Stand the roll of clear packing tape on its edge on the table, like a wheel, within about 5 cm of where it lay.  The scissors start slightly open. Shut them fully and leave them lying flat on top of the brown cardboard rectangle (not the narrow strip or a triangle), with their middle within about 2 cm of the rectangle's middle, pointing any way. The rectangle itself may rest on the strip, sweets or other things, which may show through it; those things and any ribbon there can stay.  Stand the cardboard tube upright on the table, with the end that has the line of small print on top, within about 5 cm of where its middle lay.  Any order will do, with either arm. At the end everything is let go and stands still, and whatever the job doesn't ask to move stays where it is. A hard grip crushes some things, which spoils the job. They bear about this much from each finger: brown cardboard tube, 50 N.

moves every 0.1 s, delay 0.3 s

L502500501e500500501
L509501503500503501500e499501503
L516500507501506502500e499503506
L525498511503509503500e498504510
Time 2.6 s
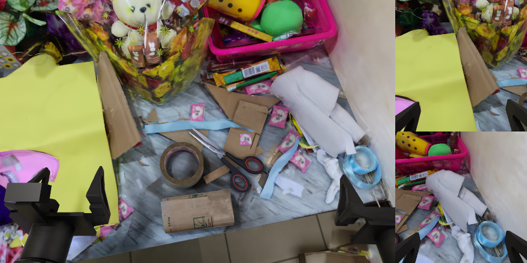C570 R574620276503538593600499497089e565606118 L451618279501537593600499499089e454607121

L533497514503512504500e498506514
L538497516503514506500e497507517
L542496518504516507500e496508521
L549496518505518508500e496508523
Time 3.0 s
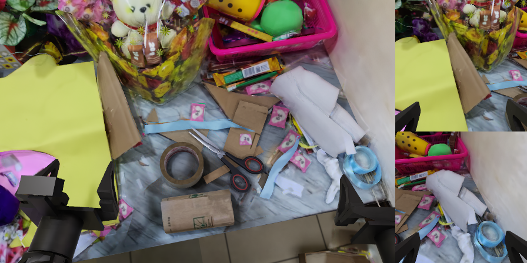C570 R574620276503538593600499497089e565606118 L459617283510535593599503489089e454609125

L552497516505520509500e496508526
L555498514504521511500e496508528
L557500512504522513500e495508530
L558502509504523514500e495508532
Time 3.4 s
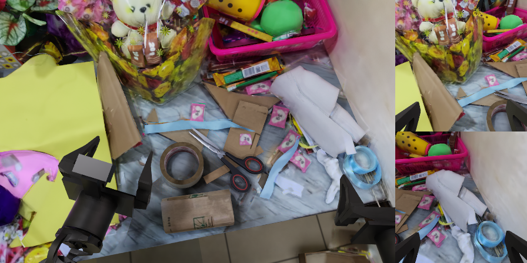C570 R574620276503538593600499497089e565606118 L478614290529531590592515465089e453611133

L556505506503524515500e494507534
L553510504502524517500e494506535
L549513501502524519500e494505536
L544516499501523521500e494504536
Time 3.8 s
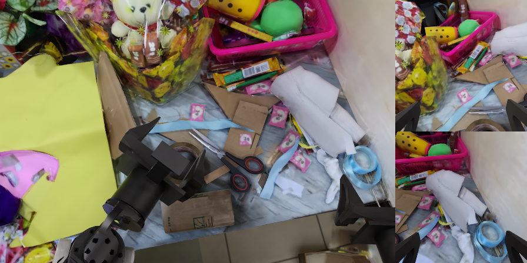C570 R574620276503538593600499497089e565606118 L501615293550535579572534439089e452614145

L537519497501522522500e494502536
L530522496500522523500e494501536
L522524496499520524500e494500535
L514524498499518524500e494499534
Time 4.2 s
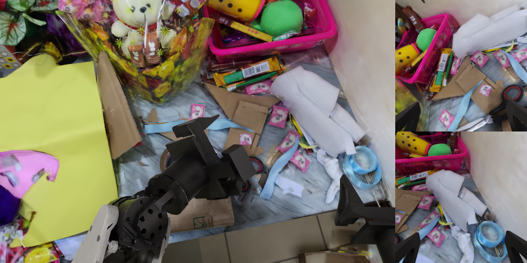C570 R574620276503538593600499497089e565606118 L520621292561551561536550421089e450616159

L507523499500516524500e494498533
L500522500500514525500e493497531
L494521501499512525500e494496530
L490518503499511524500e494496528
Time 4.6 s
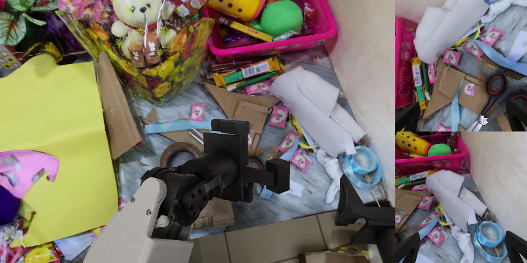C570 R574620276503538593600499497089e565606118 L527630290554572544496555416089e449616172

L487514504499509522500e495495526
L485512505499507520500e495495522
L485510505499505518500e495496519
L485508504500504516500e496496516
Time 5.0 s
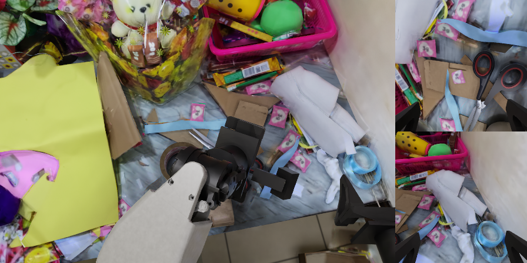C570 R574620276503538593600499497089e565606118 L524636291533587536466547418089e447614183

L487506503500504513500e496497512
L490506502499503510500e497498508
L493506500499501506500e497498505
L497504499e498499501
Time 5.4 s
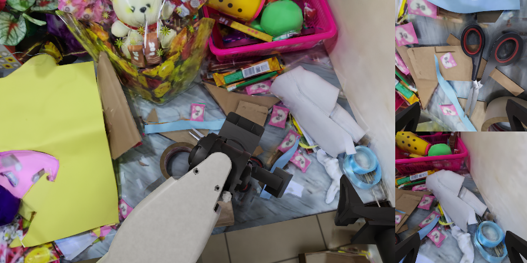C570 R574620276503538593600499497089e565606118 L519638293516592535453538421089e446613189

L498504497
L499505497
L499505497
L499505497
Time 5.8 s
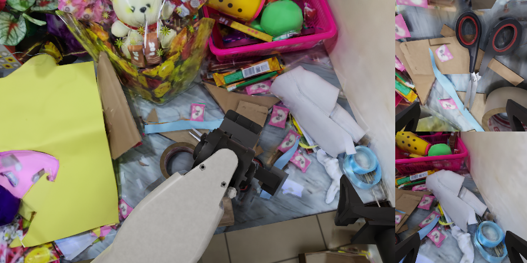C570 R574620276503538593600499497089e565606118 L517638293512593535451536421089e446612191

L499504498
L499503498
hold
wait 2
L500504500498501501471
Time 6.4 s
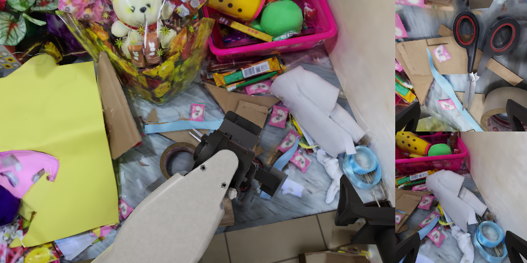C570 R574620276503538593600499497089e565606118 L517639293511593535450535421089e445612191

L501507500496501501471
L502517501491501502485
L503522502487501502500
L505523504487500502500
L505519504490500502500
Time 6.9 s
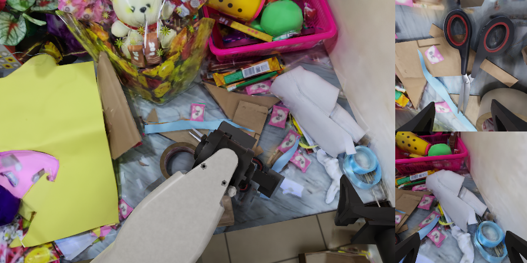C570 R574620276503538593600499497089e565606118 L516643292509595530449530420058e446612192

L504515503492501501500e505494518
L504511502493501501500e500494516
L501508503497500501500
L500507503
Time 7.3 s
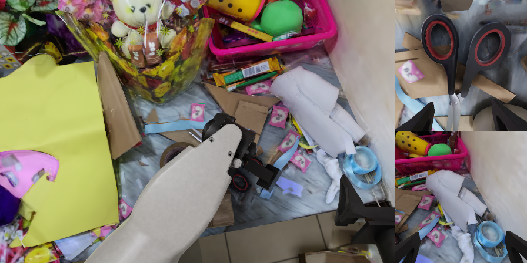C570 R574620276503538593600499497089e565606118 L517653292506599512447513416060e450611198

L501507502
L501507501
L501507500e495498505
L502507500499500499500e494497506
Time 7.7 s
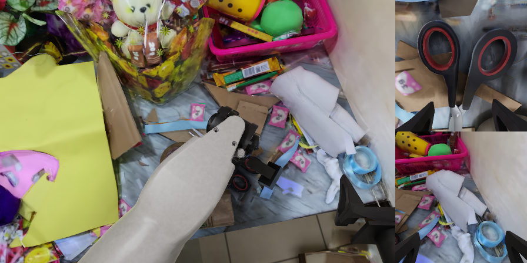C570 R574620276503538593600499497089e565606118 L517656293504599509447510416060e451609201

L500507500
L498502504
L498501502
L499501502
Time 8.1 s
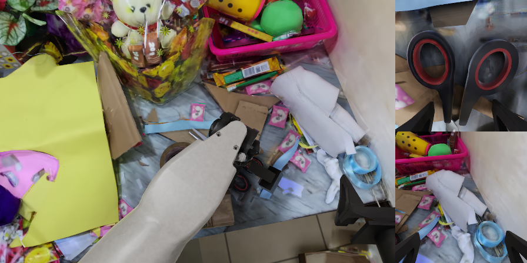C570 R574620276503538593600499497089e565606118 L519659292505600508446509416060e450609202

L499501502
L499501502
L499501501
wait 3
L500501503500500500494
L502501505500500500494
L502500504500500500488
L503500501500500500488
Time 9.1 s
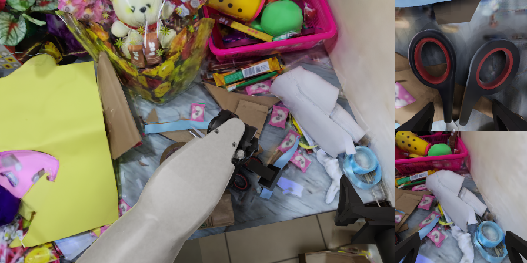C570 R574620276503538593600499497089e565606118 L519659293505600508447509416058e450609203

L502500499500500500488
L502499498499500500488
L502499497499501500488
L503499496499501501488
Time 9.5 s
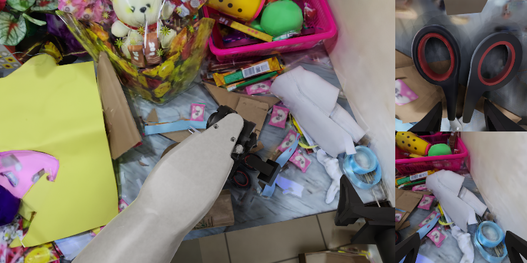C570 R574620276503538593600499497089e565606118 L518659295506599509447511416040e450609204

L501499497499500501494
L500499499500500500494
L504488504503500501494
L508476509507500503504
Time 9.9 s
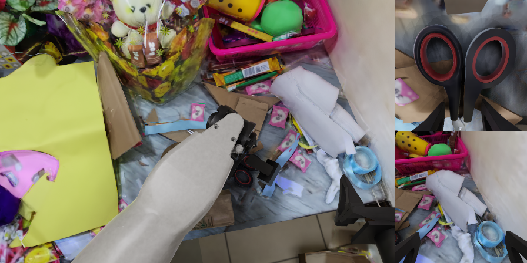C570 R574620276503538593600499497089e565606118 L518659295505599509447510416037e450609204

L508481508505500502500
L506488507503500499500e497496508
L502494504e496497506
L501496503
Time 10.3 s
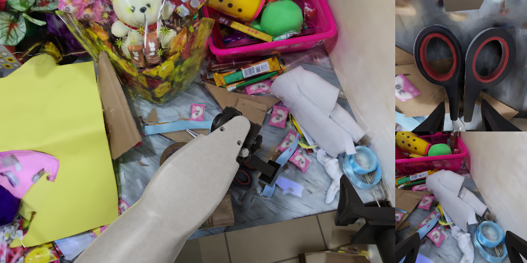C570 R574620276503538593600499497089e565606118 L519655295501599513446511416037e450608204

L500498502
L501498502
L501498502
L501498502
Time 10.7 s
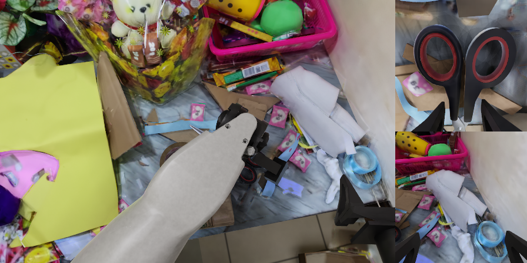C570 R574620276503538593600499497089e565606118 L520654296502599513447512416038e450608206

L501498501
hold
hold
hold
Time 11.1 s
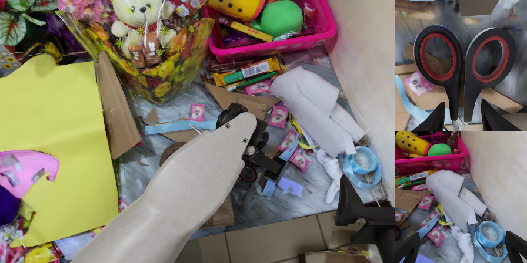C570 R574620276503538593600499497089e565606118 L520654296502599514447513416038e450608206

hold
L501500502500503500500
L503500504500506500500
L505499509499512500500
L507498512499516500500
L507498515499518501500
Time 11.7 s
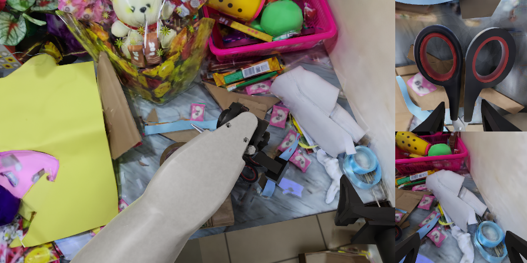C570 R574620276503538593600499497089e565606118 L521653297503599514444513418038e450607207

L508498515499519501500e496487525
L507498513499520501500e495486526
L504497512499520502500
L499498511498519503500
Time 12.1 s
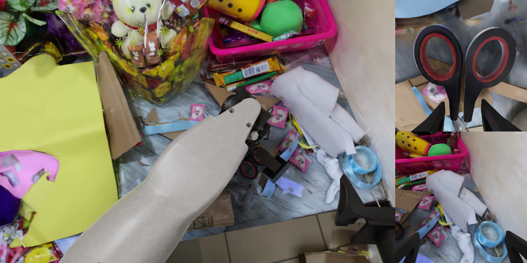C570 R574620276503538593600499497089e565606118 L525653300506599510425511435037e450604214

L500500509497519503500
L501500507497519503500
L502501506497519504500e500485522
L501501506497519504500e500484523
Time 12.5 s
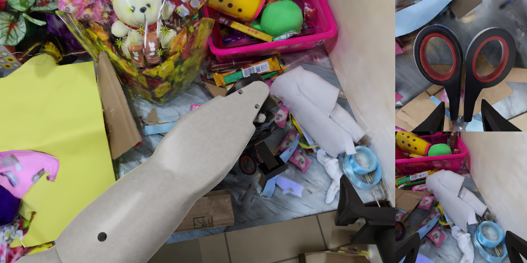C570 R574620276503538593600499497089e565606118 L527653304506600506409508459037e449599222

L500499509497519504500
L499501509498512502500
L499504506500505502500
L501507501500503501500e496491510
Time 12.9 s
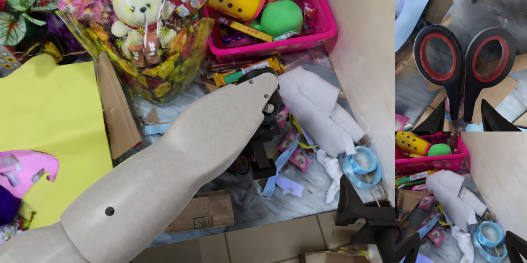C570 R574620276503538593600499497089e565606118 L528654304502600499401502486037e449594229

L502509498499503501500e495490511
L499505503500502501500
L497499508
L497499505
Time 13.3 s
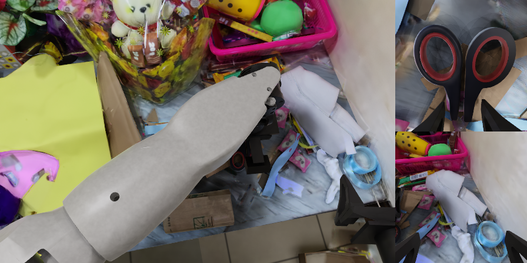C570 R574620276503538593600499497089e565606118 L530658303501600497400501494037e450592232

L498501500
L498502500
L498502500
hold
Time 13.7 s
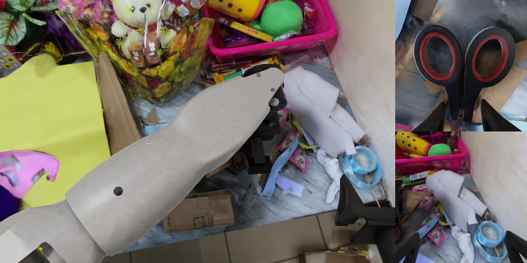C570 R574620276503538593600499497089e565606118 L529657306500600499400500493037e450590234

R500500500500500500460 L500501500499500500518
R500500500500500500460 L500500500500500500518
R500500500500500500461 L500500500500500500512
R500500500500500500481
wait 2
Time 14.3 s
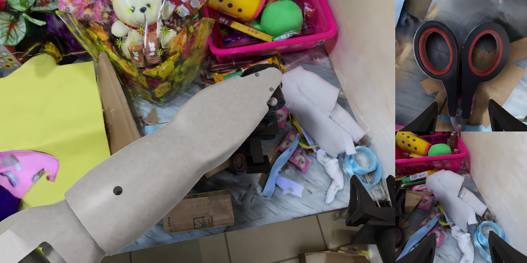C570 R574620276503538593600499497040e565606118 L528657306500600498400500493054e450590234

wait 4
L500493502
L500487505
L501475511500499500500
L502466516500498500500e495481520
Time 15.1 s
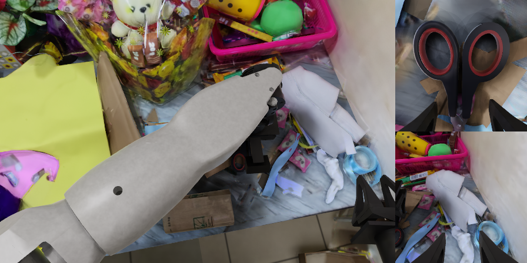C570 R574620276503538593600499497035e565606118 L528657306499600498400499493054e449590235

L502465517501497499500e493478522
Re508500500 L499463522502496500500
Re508500500 L495464523502493500500
L497466520501492500500
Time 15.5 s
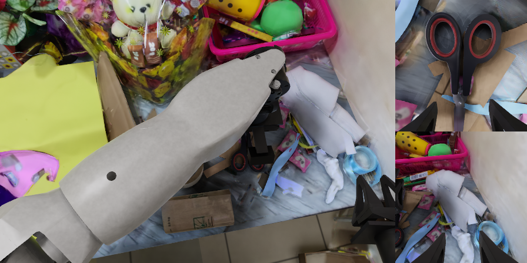C570 R574620276503538593600499497035e565606118 L529649309500600496400500492054e449587238

L499479512500496500500e496482516
L501478513500496500500e495478518
L498470519501494500500
L494463524501492500500
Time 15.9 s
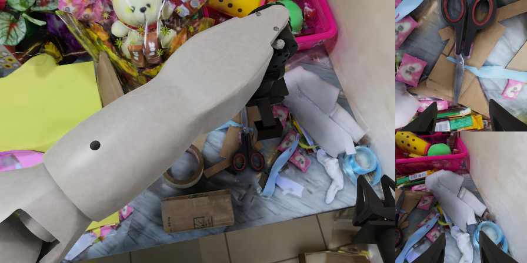C570 R574620276503538593600499497035e567606118 L529635316501600498401500483054e448580244

L497474517501495500500
L499477513501496500500e496477516
L499474514500494501500e495472519
L497467520500493501500
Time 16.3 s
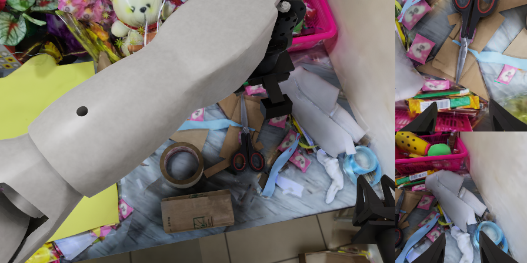C570 R574620276503538593600499497035e567606118 L527623323501600499403501475054e448572250

L496470521502495500500
L498472517501495500500
L499474514500494500500e498472515
L499473515500494500500e497468517
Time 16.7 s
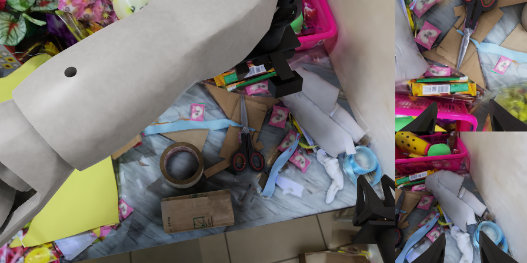C570 R574620276503538593600499497035e567606118 L527613329501600499405501468054e448564255

Re505500500 L498472517502495500500
Re505500500 L498470518502495499500
L498480512500496500500
L498488508499497501500e499477510
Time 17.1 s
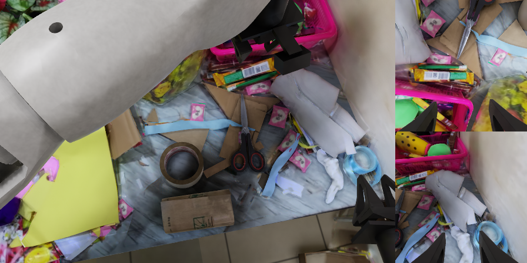C570 R574620276503538592600499497035e567606118 L527608331500600497407499463054e448558259

L500490506500497500500e497476510
L499484509
L500481510502498499500
L500488507500498500500
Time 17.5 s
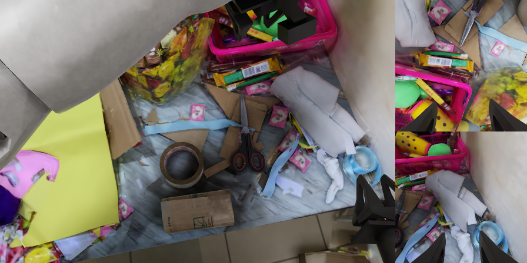C570 R574620276503538592600499497035e568606118 L526602334500600496410498457054e447550262

L500493504e498482506
L498495503500498500500e496479507
L498489506
L501486506
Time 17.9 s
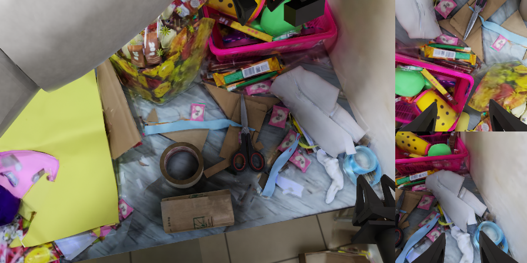C570 R574620276503538593600499497035e568606118 L526596338501600498411500455054e447545264

L499494504
Le499493502
Le499494502
hold
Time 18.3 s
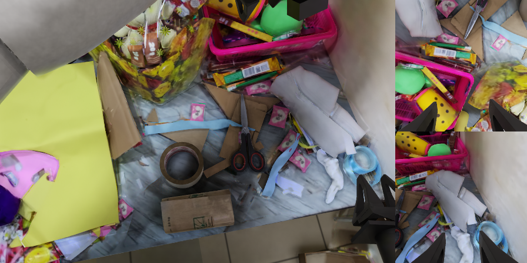C570 R574620276503538593600499497035e568606118 L527594339501600499411501454054e447541266

L499495502
L498499501
L498502500
hold
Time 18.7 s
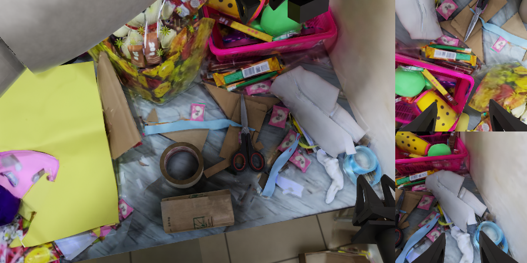C570 R574620276503538593600499497035e568606118 L527594338502600498411501455054e447540266

hold
hold
hold
R499500501e500500501
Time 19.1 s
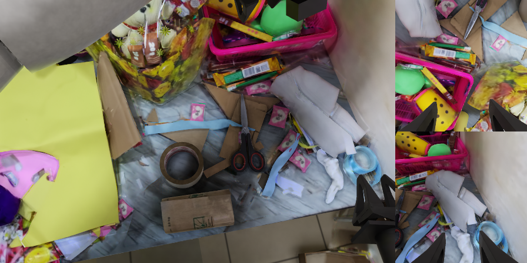C570 R574620276503538593600499497035e568606118 L527594339501600498411500454054e446539266

R496500502500499500500e500501502
R491500505501497500500e500502505
R485500509501495500500e500504508
R481499512501493500500e499505512
R477497515502492499500e499507515
R474497517502491499500e499507517
R468498518502490499500e499508519
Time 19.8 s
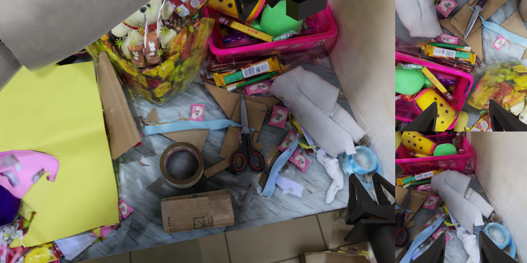C570 R570620278499537593600500501035e568606119 L527594339501600498411500454054e446539266

R466497519503489499500e499508521
R462496520503487499500e499508523
R460497520503486498500e499509525
R457496520503485497500e500509527
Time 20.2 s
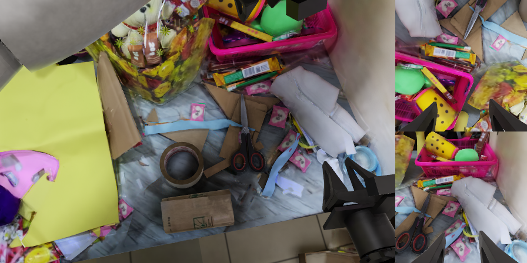C570 R556620285485534593599499517035e568609126 L527594339501600498411500454054e446539266

R454495519503484497500e500508529
R452495518503483497500e499508531
R451495516503483496500e499507532
R450495514503482495500e499507533
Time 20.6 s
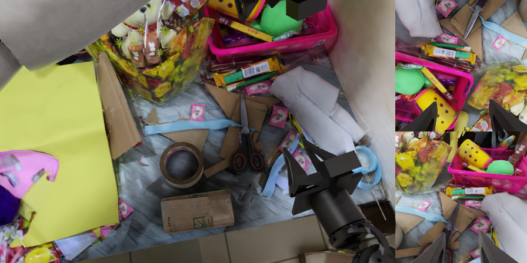C570 R538619291466532588592495538035e567612136 L527594339501600498411500454054e446539266

R449496512503481495500e499506535
R451497511503481494500e499505536
R452498509502481493500e499504537
R453499507502481492500e499503538
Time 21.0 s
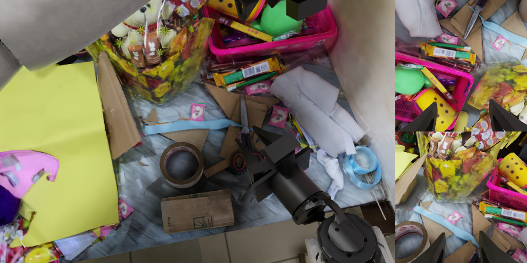C570 R517618296445532577579489561035e567615148 L527594339501600498411500454054e446539266

R455500505502480491500e499501538
R458502502502480490500e500500538
R462504501502481489500e500499538
R466505500502481488500e500498538
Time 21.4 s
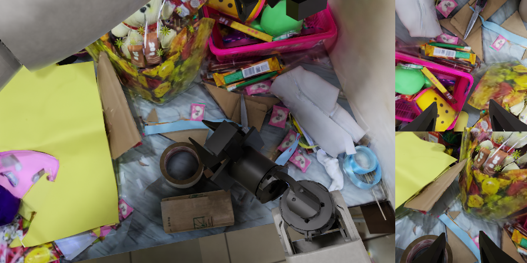C570 R499619296430536562560482578035e567616160 L527594339501600498411500454054e446539266

R470507499501481487500e500496539
R474508499501482487500e500495539
R479509500501483486500e500494538
R485510500500483485500e500493537
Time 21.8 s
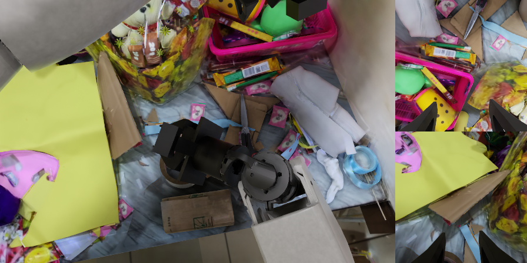C570 R481622294421549538528473592035e567615175 L527594339501600498411500454054e446539266

R489510500500484485500e499492536
R494510502500486484500e500491535
R498510503500487484500e500490534
R502510503500487484500e500489532
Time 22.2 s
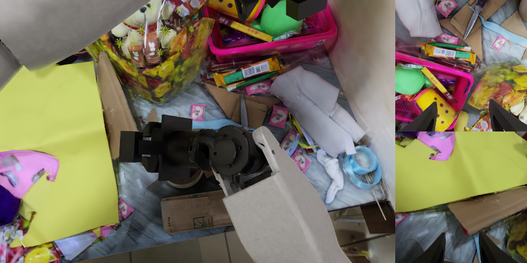C570 R474627292424562520501471596035e567613188 L527594339501600498411500454054e446539266

R506509505500488484500e500489531
R509508506500490483500e500488530
R511506507500491484500e500488528
R513504508500492485500e500488527
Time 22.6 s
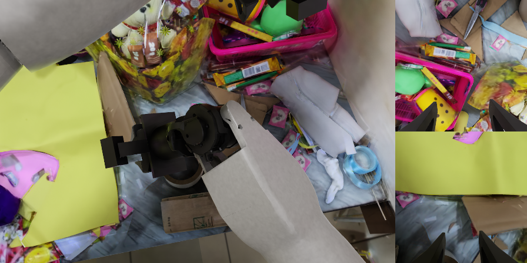C570 R473632290440580503473476593035e567609201 L527594339501600498411500454054e446539266

R515503510500493485500e500488525
R516503510500494485500e500488523
R515501509500494487500e500489521
R514500509500495488500e500490519
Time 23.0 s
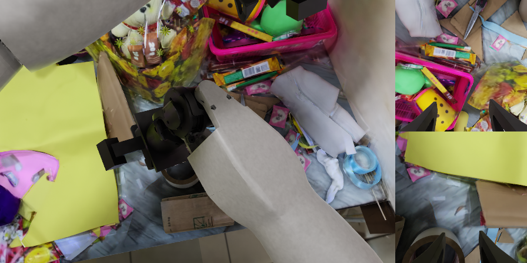C570 R478636291459591495457485589035e567605210 L527594339501600498411500454054e446539266

R515499509500497489500e500490517
R514498509500498490500e500491514
R512498507500498492500e500493512
R509499506500498493500e500494510
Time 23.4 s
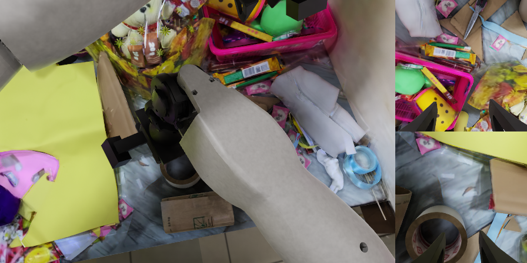C570 R483637293475597492449494586035e567602217 L527594339501600498411500454054e446539266

R507499505500499495500e500495508
R504498504500499497500e499497505
R503498503e500498502
R502499502
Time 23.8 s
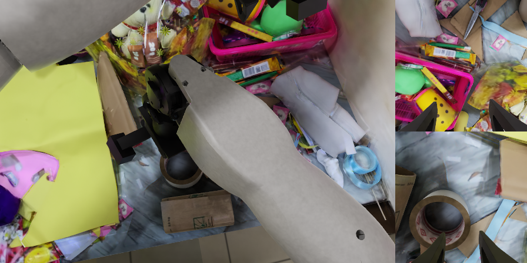C570 R486636295484598491447499585035e567600221 L527594339501600498411500454054e446539266

hold
hold
hold
hold
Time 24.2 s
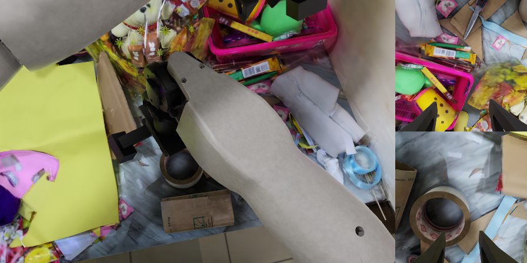C570 R487636296486599491446500584035e567599222 L527594339501600498411500454054e446539266

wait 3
R499502500502499498500
R499503499503497497500
R497507499505494495500e511492511
R497510500508491493500e513489515
R500509504510490491500
R502508507511490490500
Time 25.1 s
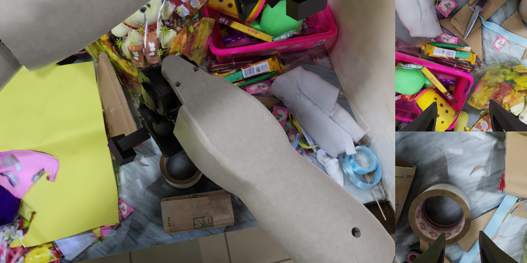C570 R486638295491599494442500581035e568598223 L527594339501600498411500454054e446539266

R499510503511489490500
R496512500510488491500e506489513
R496513501510488491500e506488515
R500511504510490491500
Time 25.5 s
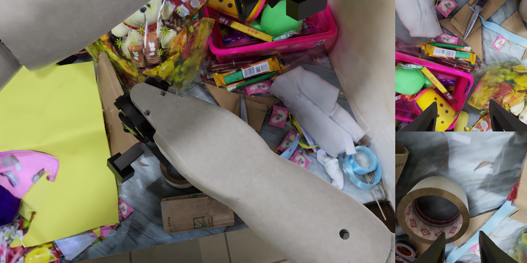C570 R486642296505600508430498571035e571595227 L527594339501600498411500454054e446539266

R502504509507495494500
R501506503503497497500
R499508501503497498500
R498509499503497498500e502494507
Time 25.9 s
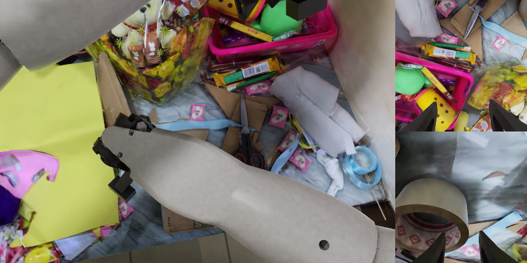C570 R485648295514597520421499561035e571593230 L527594339501600498411500454054e446539266

R499509499502497498500e502493508
R499505502502498498500
R501504505503499499500
R500505502502499499500
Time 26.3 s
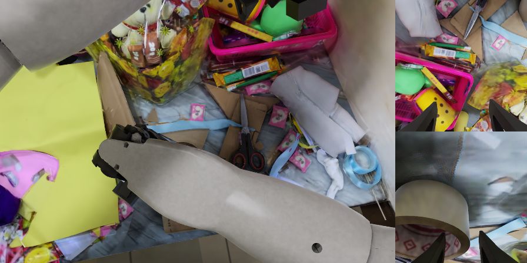C570 R485652294517595525417500556035e572591232 L527594339501600498411500454054e446539266

R499504499
Re501496504
Re502497504
hold
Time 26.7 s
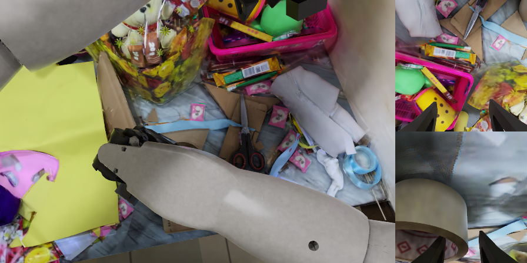C570 R486653296519594528417500555035e572590233 L527594339501600498411500454054e446539266

R499498501
hold
hold
hold
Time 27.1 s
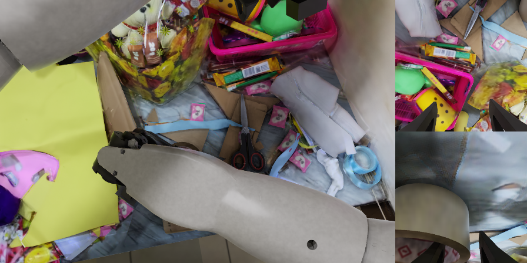C570 R485653296519594528416501555035e572590233 L527594339501600498411500454054e446539266

R500500500500500500494
R500500500500500500494
R500500500500500500488
R499500499500500500488
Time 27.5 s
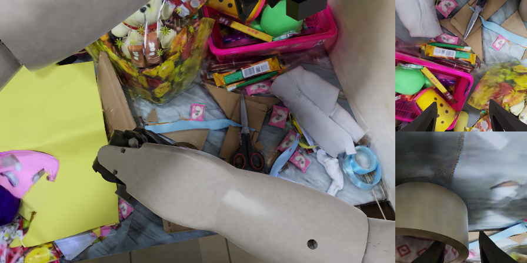C570 R485653296519594528417500555033e572590234 L527594339501600498411500454054e446539266

R500500500500500500488
R500500500500500500489
R500500500500500500491
R500500499500500500492
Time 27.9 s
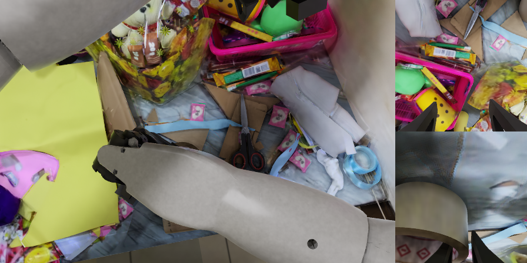C570 R485653296519594528417500555016e572590234 L527594339501600498411500454054e446539266

R500500499500500500495
R501501500500500500495
R501497501498501501504
R501493501497501502500
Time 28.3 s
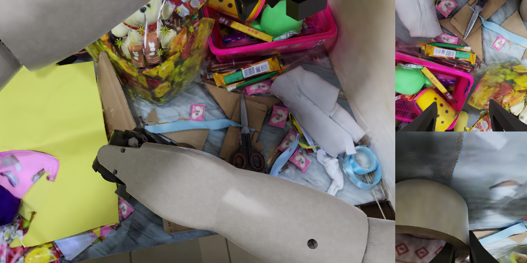C570 R485653296519594528417500555014e572590234 L527594339501600498411500454054e446539266

R501485503494503503500
R502478505492504504500
R500483506496503504500e504491510
R500491505e504492508
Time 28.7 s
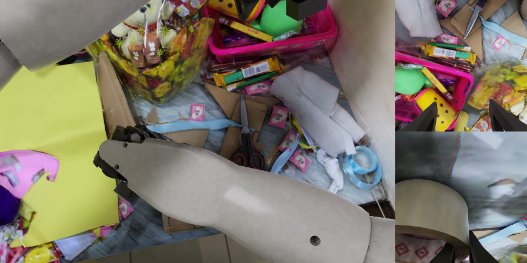C570 R486652295517596523418501558014e572589234 L527594339501600498411500454054e446539266

R501498502
hold
hold
hold
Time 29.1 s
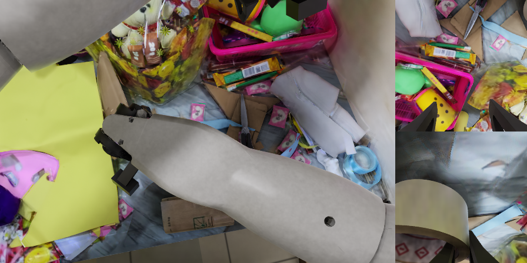C570 R486647298515597519420501560014e573587237 L527594339501600498411500454054e446539266

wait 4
R500499500499501502500
R501498501498503503500
R504497503497506508500
R507497505496509511500e517500498
R510497505495511513500e521500496
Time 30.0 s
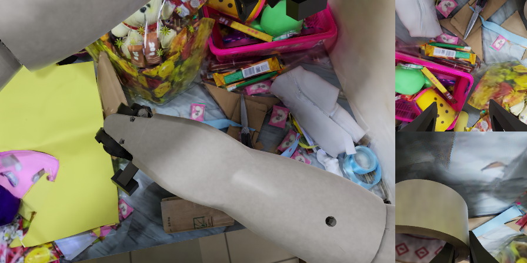C570 R486646297513597518420500560014e574587236 L527594339501600498411500454054e446539266

R512498505495511513500
R510495508496512514500
R509498504495511514500
R508500500494510514500
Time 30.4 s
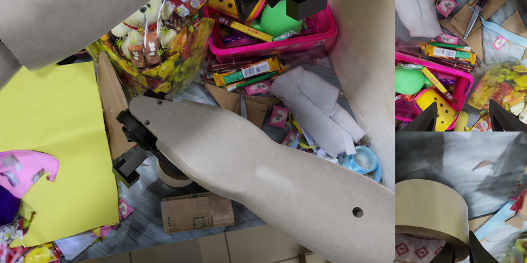C570 R487644299496599511431489571014e579588234 L527594339501600498411500454054e446539266

R508502499494510514500
R508502501494511514500
R508501502494511515500
R507502501494510515500
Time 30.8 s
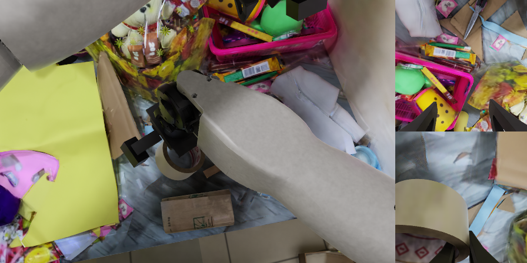C570 R489642301476597506446481582014e585592229 L527594339501600498411500454054e446539266

R507503500494509515500
R507504499494509515500
R507504500494509515500
R507506500494508516500
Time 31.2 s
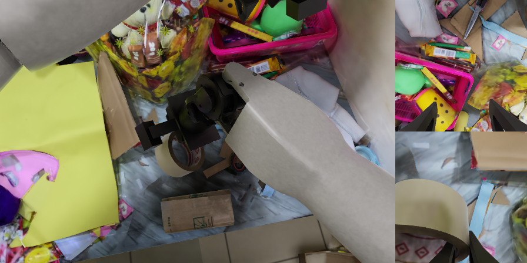C570 R491641303457590504464478591014e588596221 L527594339501600498411500454054e446539266

R506506499494508516500
R506507499494509516500
R505509498495508516500
R504510497495508516500
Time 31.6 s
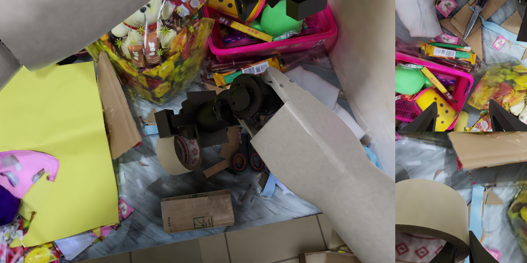C570 R493640305437578505480478596014e589601213 L527594339501600498411500454054e446539266

R503509497495508516500
R500508497496508517500
R499508496496508518500
R500509496496508518500
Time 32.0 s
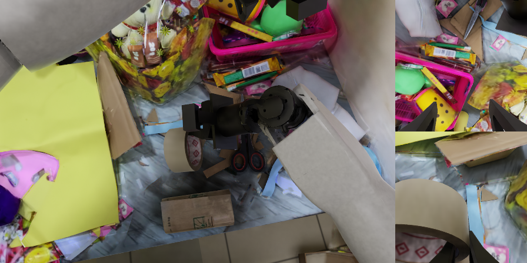C570 R497643305423563510497482598014e589605204 L527594339501600498411500454054e446539266

R500509496496507517500
R499507497498504510500
R498506498499502505500
R498505500499501504500
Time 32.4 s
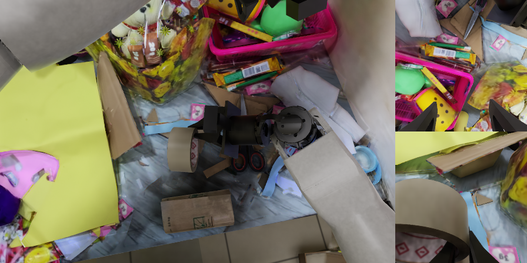C570 R498645305411543517512487598014e586609197 L527594339501600498411500454054e446539266

R498503503500502505500
R499504502500502505500
R500505500500502504500
R499503499
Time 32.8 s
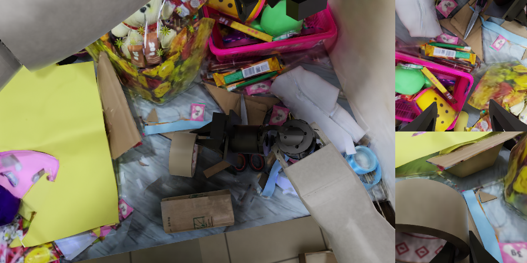C570 R498648304409538518515490598014e584610194 L527594339501600498411500454054e446539266

R498501499
hold
hold
hold
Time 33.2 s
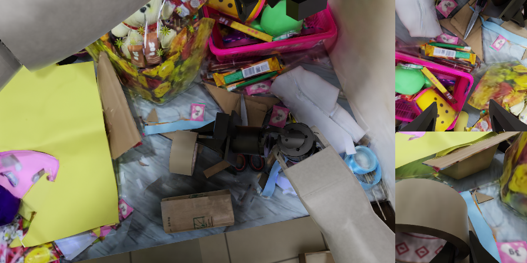C570 R498649305409535520517490598014e583610193 L527594339501600498411500454054e446539266

hold
hold
R500500500500500500540
R500500500500500500540
R500500500500500500540
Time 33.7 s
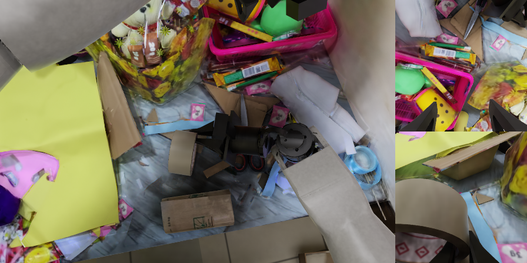C570 R497649305408535520517490598014e583610193 L527594339501600498411500454054e446539266

R501500500500500500540
R500500500500500500533
R500500500500500500518
R500500500499500500505
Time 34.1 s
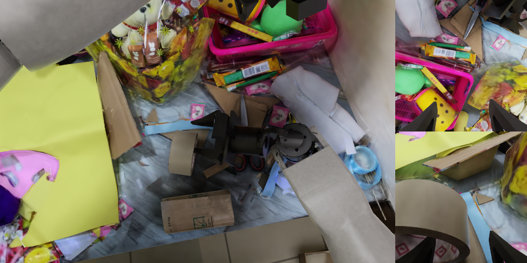C570 R497649305408535520517490598071e582610193 L527594339501600498411500454054e446539266

hold
hold
hold
hold
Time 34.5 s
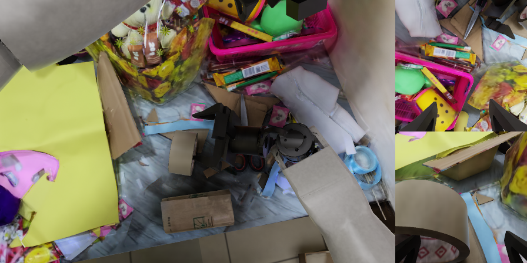C570 R497649305408534520518490598088e584610193 L527594339501600498411500454054e446539266

hold
R506499499
R513497498
R524493493500499498500
R533490488500499496500
R530492490501500497500
R518484480501498491500
R506472468501495485500
R496470461502493484500
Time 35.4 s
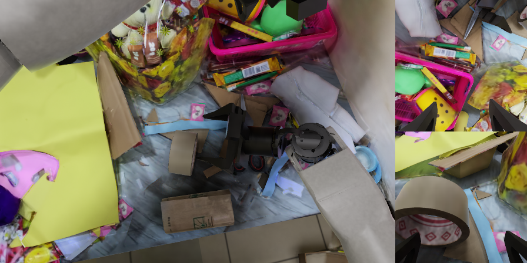C570 R507644303409536520517489598088e590610189 L527594339501600498411500454054e446539266

R496480464503494484500
R500492475502496488500
R498497474501496488500
R495502468501496485500
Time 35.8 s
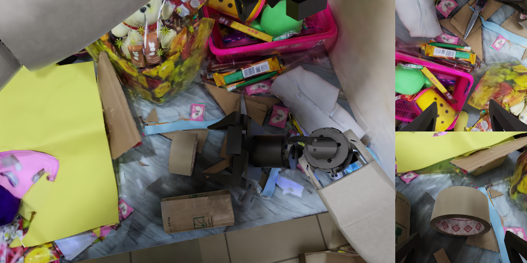C570 R506635290417554515508485599088e599608185 L527594339501600498411500454054e446539266

R494500472501496489500
R493499475501496491500
R496503477501497488500
R496504475501497488500
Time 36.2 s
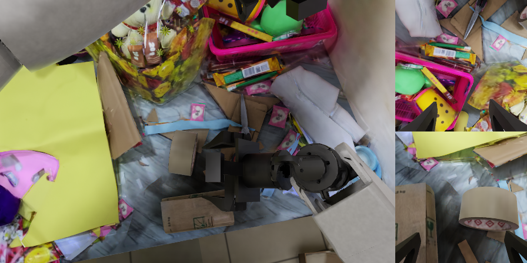C570 R502634278426566510499484599088e604606184 L527594339501600498411500454054e446539266

R496499485501498494500e502500498
R499498492502499495500e500500499
R499500491502499494500
R496503485500498495500
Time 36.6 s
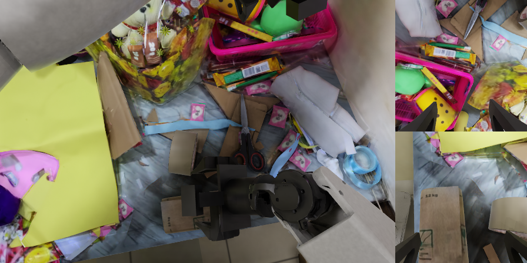C570 R500636269435576508494484599088e606606183 L527594339501600498411500454054e446539266

R495500487500497496500
R500501493501499496500
R501500496501499496500
R500500494501499496500
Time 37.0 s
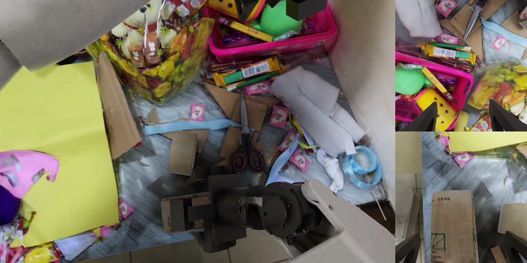C570 R498637264440580507491484598088e606606183 L527594339501600498411500454054e446539266

R500500493501499496500
R500500494501499497500
R502500497
R503500500
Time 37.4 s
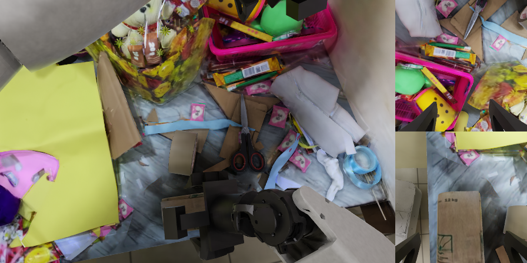C570 R498637262444582508489484598088e606606184 L527594339501600498411500454054e446539266

R503500501
R503500501
R502500501
R502500500
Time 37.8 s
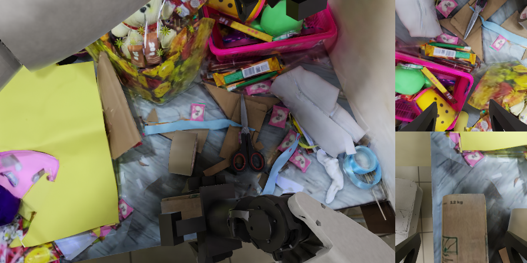C570 R497637261444583507488484598088e606606184 L527594339501600498411500454054e446539266

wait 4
R498506501500501498500
R497511502501501495500
R492519503501501493500
R489522505501502493500
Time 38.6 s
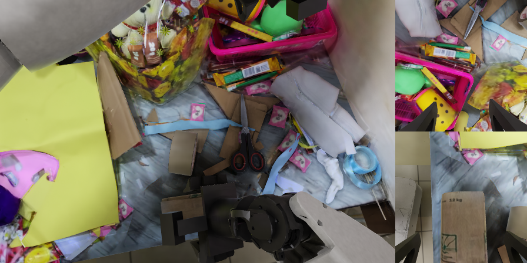C570 R498638262446584508489483598088e606605185 L527594339501600498411500454054e446539266

R488520505501502494500
R491511503500501497500e483507499
R493509504500501498500e484507496
R492509503
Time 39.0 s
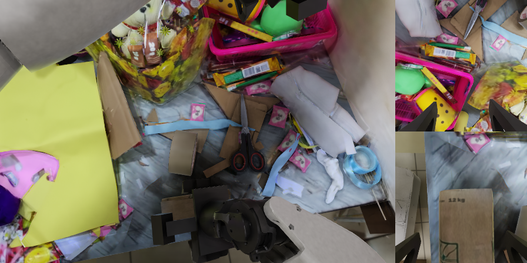C570 R496646262455589510488484598088e603606187 L527594339501600498411500454054e446539266

R491512498500500499500
R493511498
R494508501500500499500
R495507501
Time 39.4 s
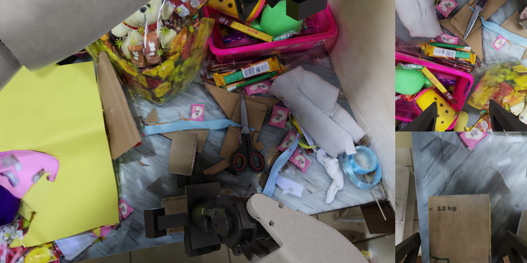C570 R494650264458590511489483598088e598608187 L527594339501600498411500454054e446539266

R494507501500500499500e486506493
R494507501e485507492
R492504499
R494504494
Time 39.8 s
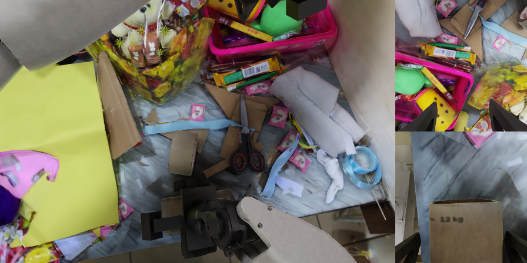C570 R494653265461591512489483598088e596609186 L527594339501600498411500454054e446539266

R497502497
R497501499
R498501499
R498500499
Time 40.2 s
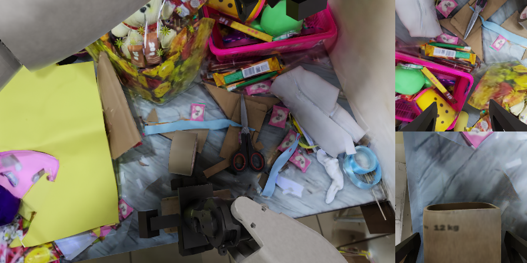C570 R492654264461591512489483598088e594610185 L527594339501600498411500454054e446539266

R498500499
hold
hold
hold
hold
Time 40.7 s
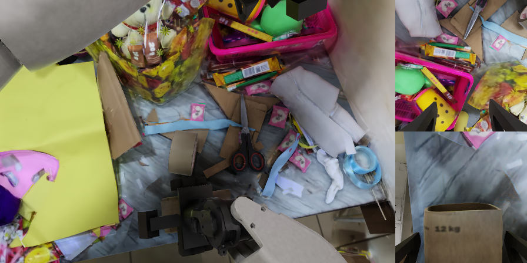C570 R492654264460591511489483598088e593610185 L527594339501600498411500454054e446539266

hold
R500500500500500499495
R500500500500500499495
R500500501501500500490
R500500500500500500490
R500500500500500500490
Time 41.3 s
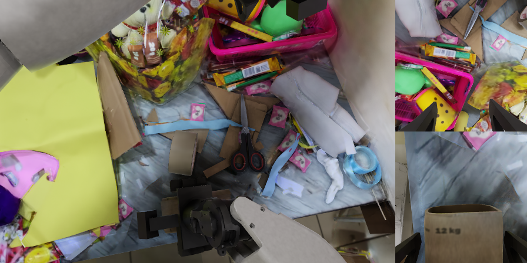C570 R492654264460591511489483598084e593610185 L527594339501600498411500454054e446539266

R500500501500500500490
R500500500500500500490
R500500501500500500490
R500500500500500500495
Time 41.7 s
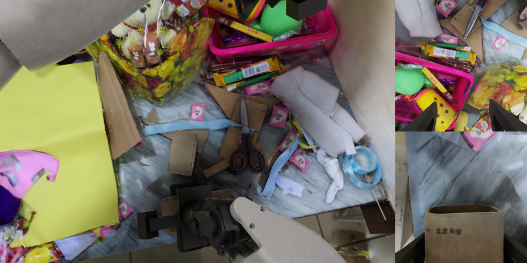C570 R492654264460591511489483598072e593610185 L527594339501600498411500454054e446539266

R500500500500500500495
R500494500500500501495
R500488500501500502505
R500479501502500507500
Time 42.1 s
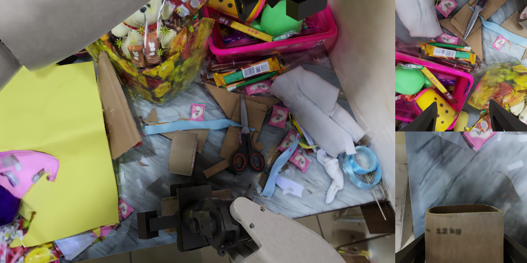C570 R492654264460591511489483598071e593610185 L527594339501600498411500454054e446539266

R499472500502499512500
R502474498502499515500e505503475
R503478496502499516500e505503472
R500480493502499517500
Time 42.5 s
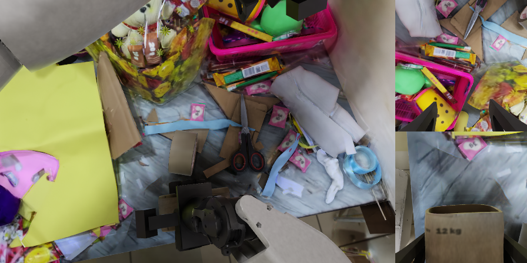C570 R490646265452587513490480598071e594610182 L527594339501600498411500454054e446539266

R498480491502498516500
R500479495502498516500
R501479498503498516500
R502488498502499509500
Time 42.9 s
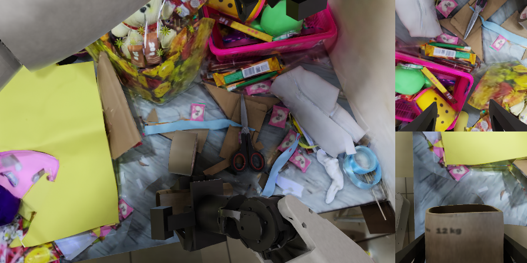C570 R491638265435574515494475597071e595611175 L527594339501600498411500454054e446539266

R501497496
R500501497
hold
hold
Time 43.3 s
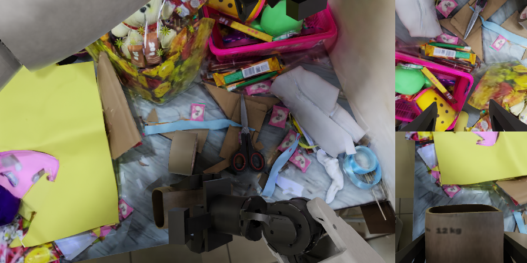C570 R491631265423562516497471596071e596611169 L527594339501600498411500454054e446539266

hold
R499500499500500502500e500500498
R495501499501500505500e498501494
R489503499503501510500e495502488
R484503499504502516500e492503483
R482503498504504521500e489504478
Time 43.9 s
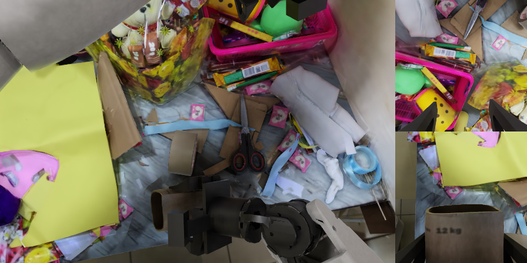C570 R490631264421559516497470595071e596611167 L527594339501600498411500454054e446539266

R482501497504506524500e487504474
R486498498504509527500e485503472
R493495500503513530500e484502470
R503495501502516531500e484501469
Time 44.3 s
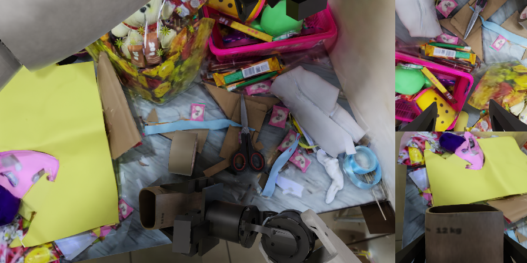C570 R485630265410538524509464593071e594612162 L527594339501600498411500454054e446539266

R513497500501518531500e484500469
R522499500500520529500e485499470
R529502500499520527500e486498473
R532505498498519524500e487498476
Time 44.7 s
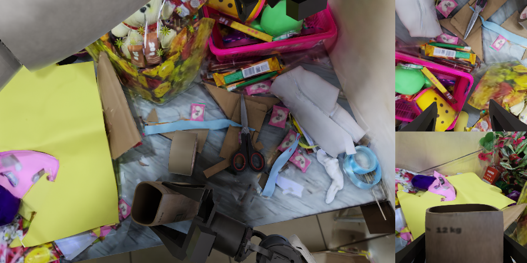C570 R485626267412490546547472584071e588613150 L527594339501600498411500454054e446539266

R531508498498517520500e488498480
R525508497498513514500e491498485
R514505497498508508500e494499490
R505502499499504503500e496500496
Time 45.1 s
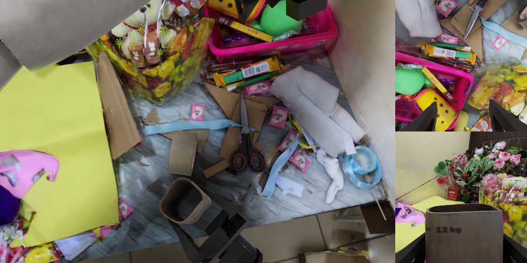C570 R497626267433466566572491569071e584612141 L527594339501600498411500454054e446539266

hold
hold
R499498501
hold
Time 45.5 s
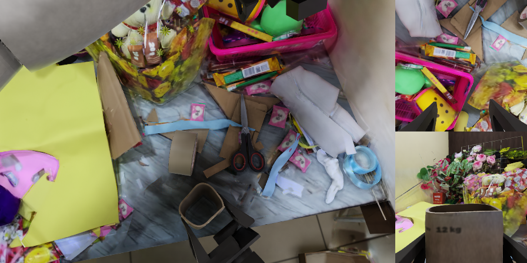C570 R503630266443462573579501561071e582611137 L527594339501600498411500454054e446539266

hold
hold
hold
hold
R500503500
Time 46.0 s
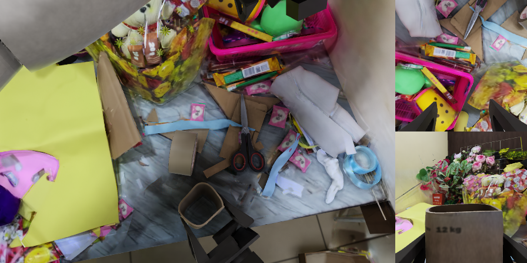C570 R502629266444461573579501561071e582611137 L527594339501600498411500454054e446539266

R500506500
R500507501
R500509500
R499508500
R499508500
R499508500
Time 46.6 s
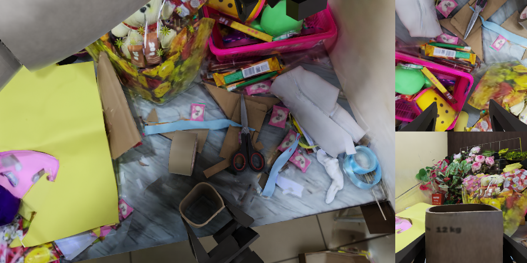C570 R503631266444461573579501561071e581612138 L527594339501600498411500454054e446539266

R499506500e491501499
R499503499e492501498
R499502499
R498503497
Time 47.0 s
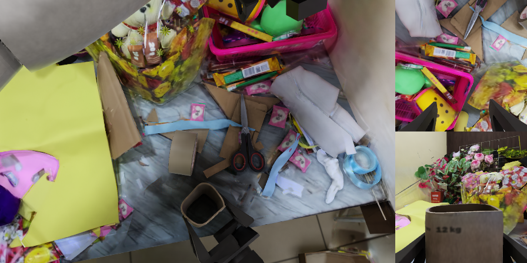C570 R503633267444460573580500561071e580612138 L527594339501600498411500454054e446539266

R499503497
R499503498
R499502498
hold
hold
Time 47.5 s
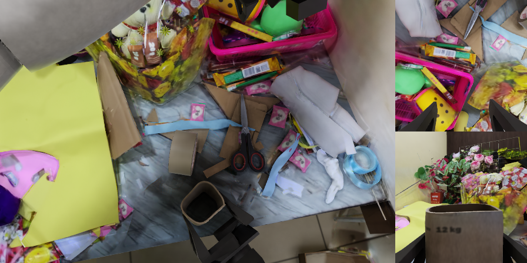C570 R503633267445460573580500560071e579612138 L527594339501600498411500454054e446539266

hold
R500501500500500500519
R500500500500500500519
R500500500500500500513
hold
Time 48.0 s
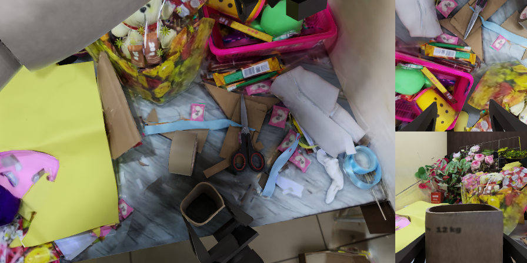C570 R503633267445460573580500561076e579612138 L527594339501600498411500454054e446539266

hold
hold
hold
hold
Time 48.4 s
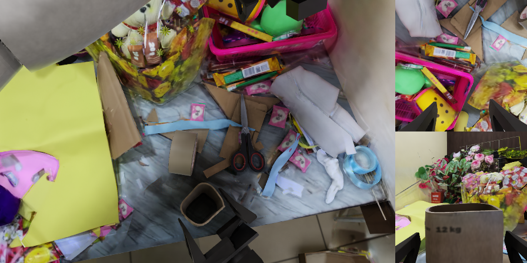C570 R503633266445460573580501561089e580611136 L527594339501600498411500454054e446539266

hold
R504496495
R508493490
R513479481498499499500
R519468477496499497500
R519455479493500494500
R514449484490500492500e527479464
R506465489495499495500
R502485494
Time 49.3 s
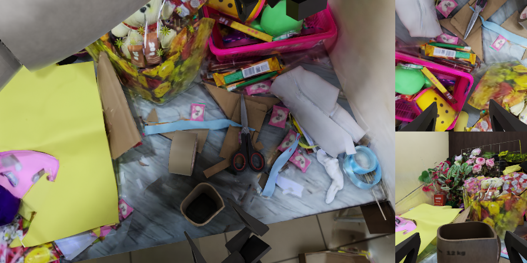C570 R508622260443467575579501561089e586608128 L527594339501600498411500454054e446539266

R499504498
R500503500
hold
hold
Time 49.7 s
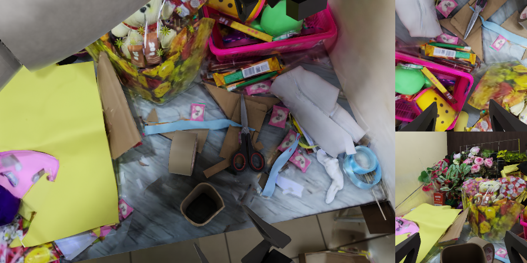C570 R510612257442473577579501561089e591604121 L527594339501600498411500454054e446539266

hold
hold
hold
hold
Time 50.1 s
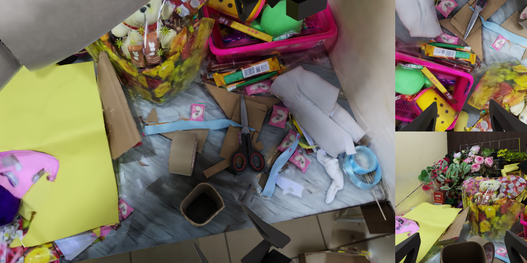C570 R510612257442473576579501561089e591604121 L527594339501600498411500454054e446539266

hold
hold
hold
hold
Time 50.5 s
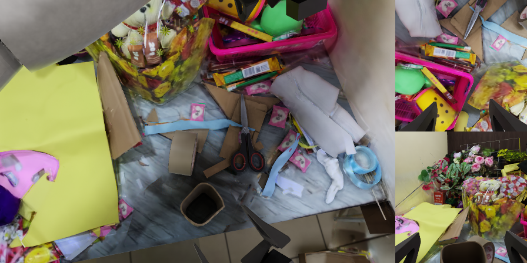C570 R510612257441473576579501561089e591604121 L527594339501600498411500454054e446539266

hold
hold
hold
hold
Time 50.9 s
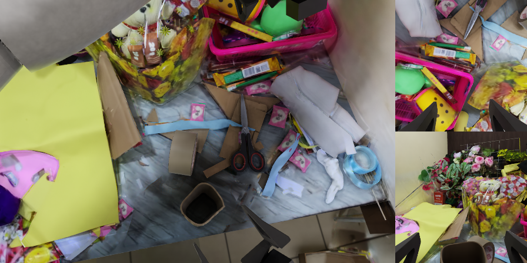C570 R510612257441473576579501561089e591604121 L527594339501600498411500454054e446539266

done
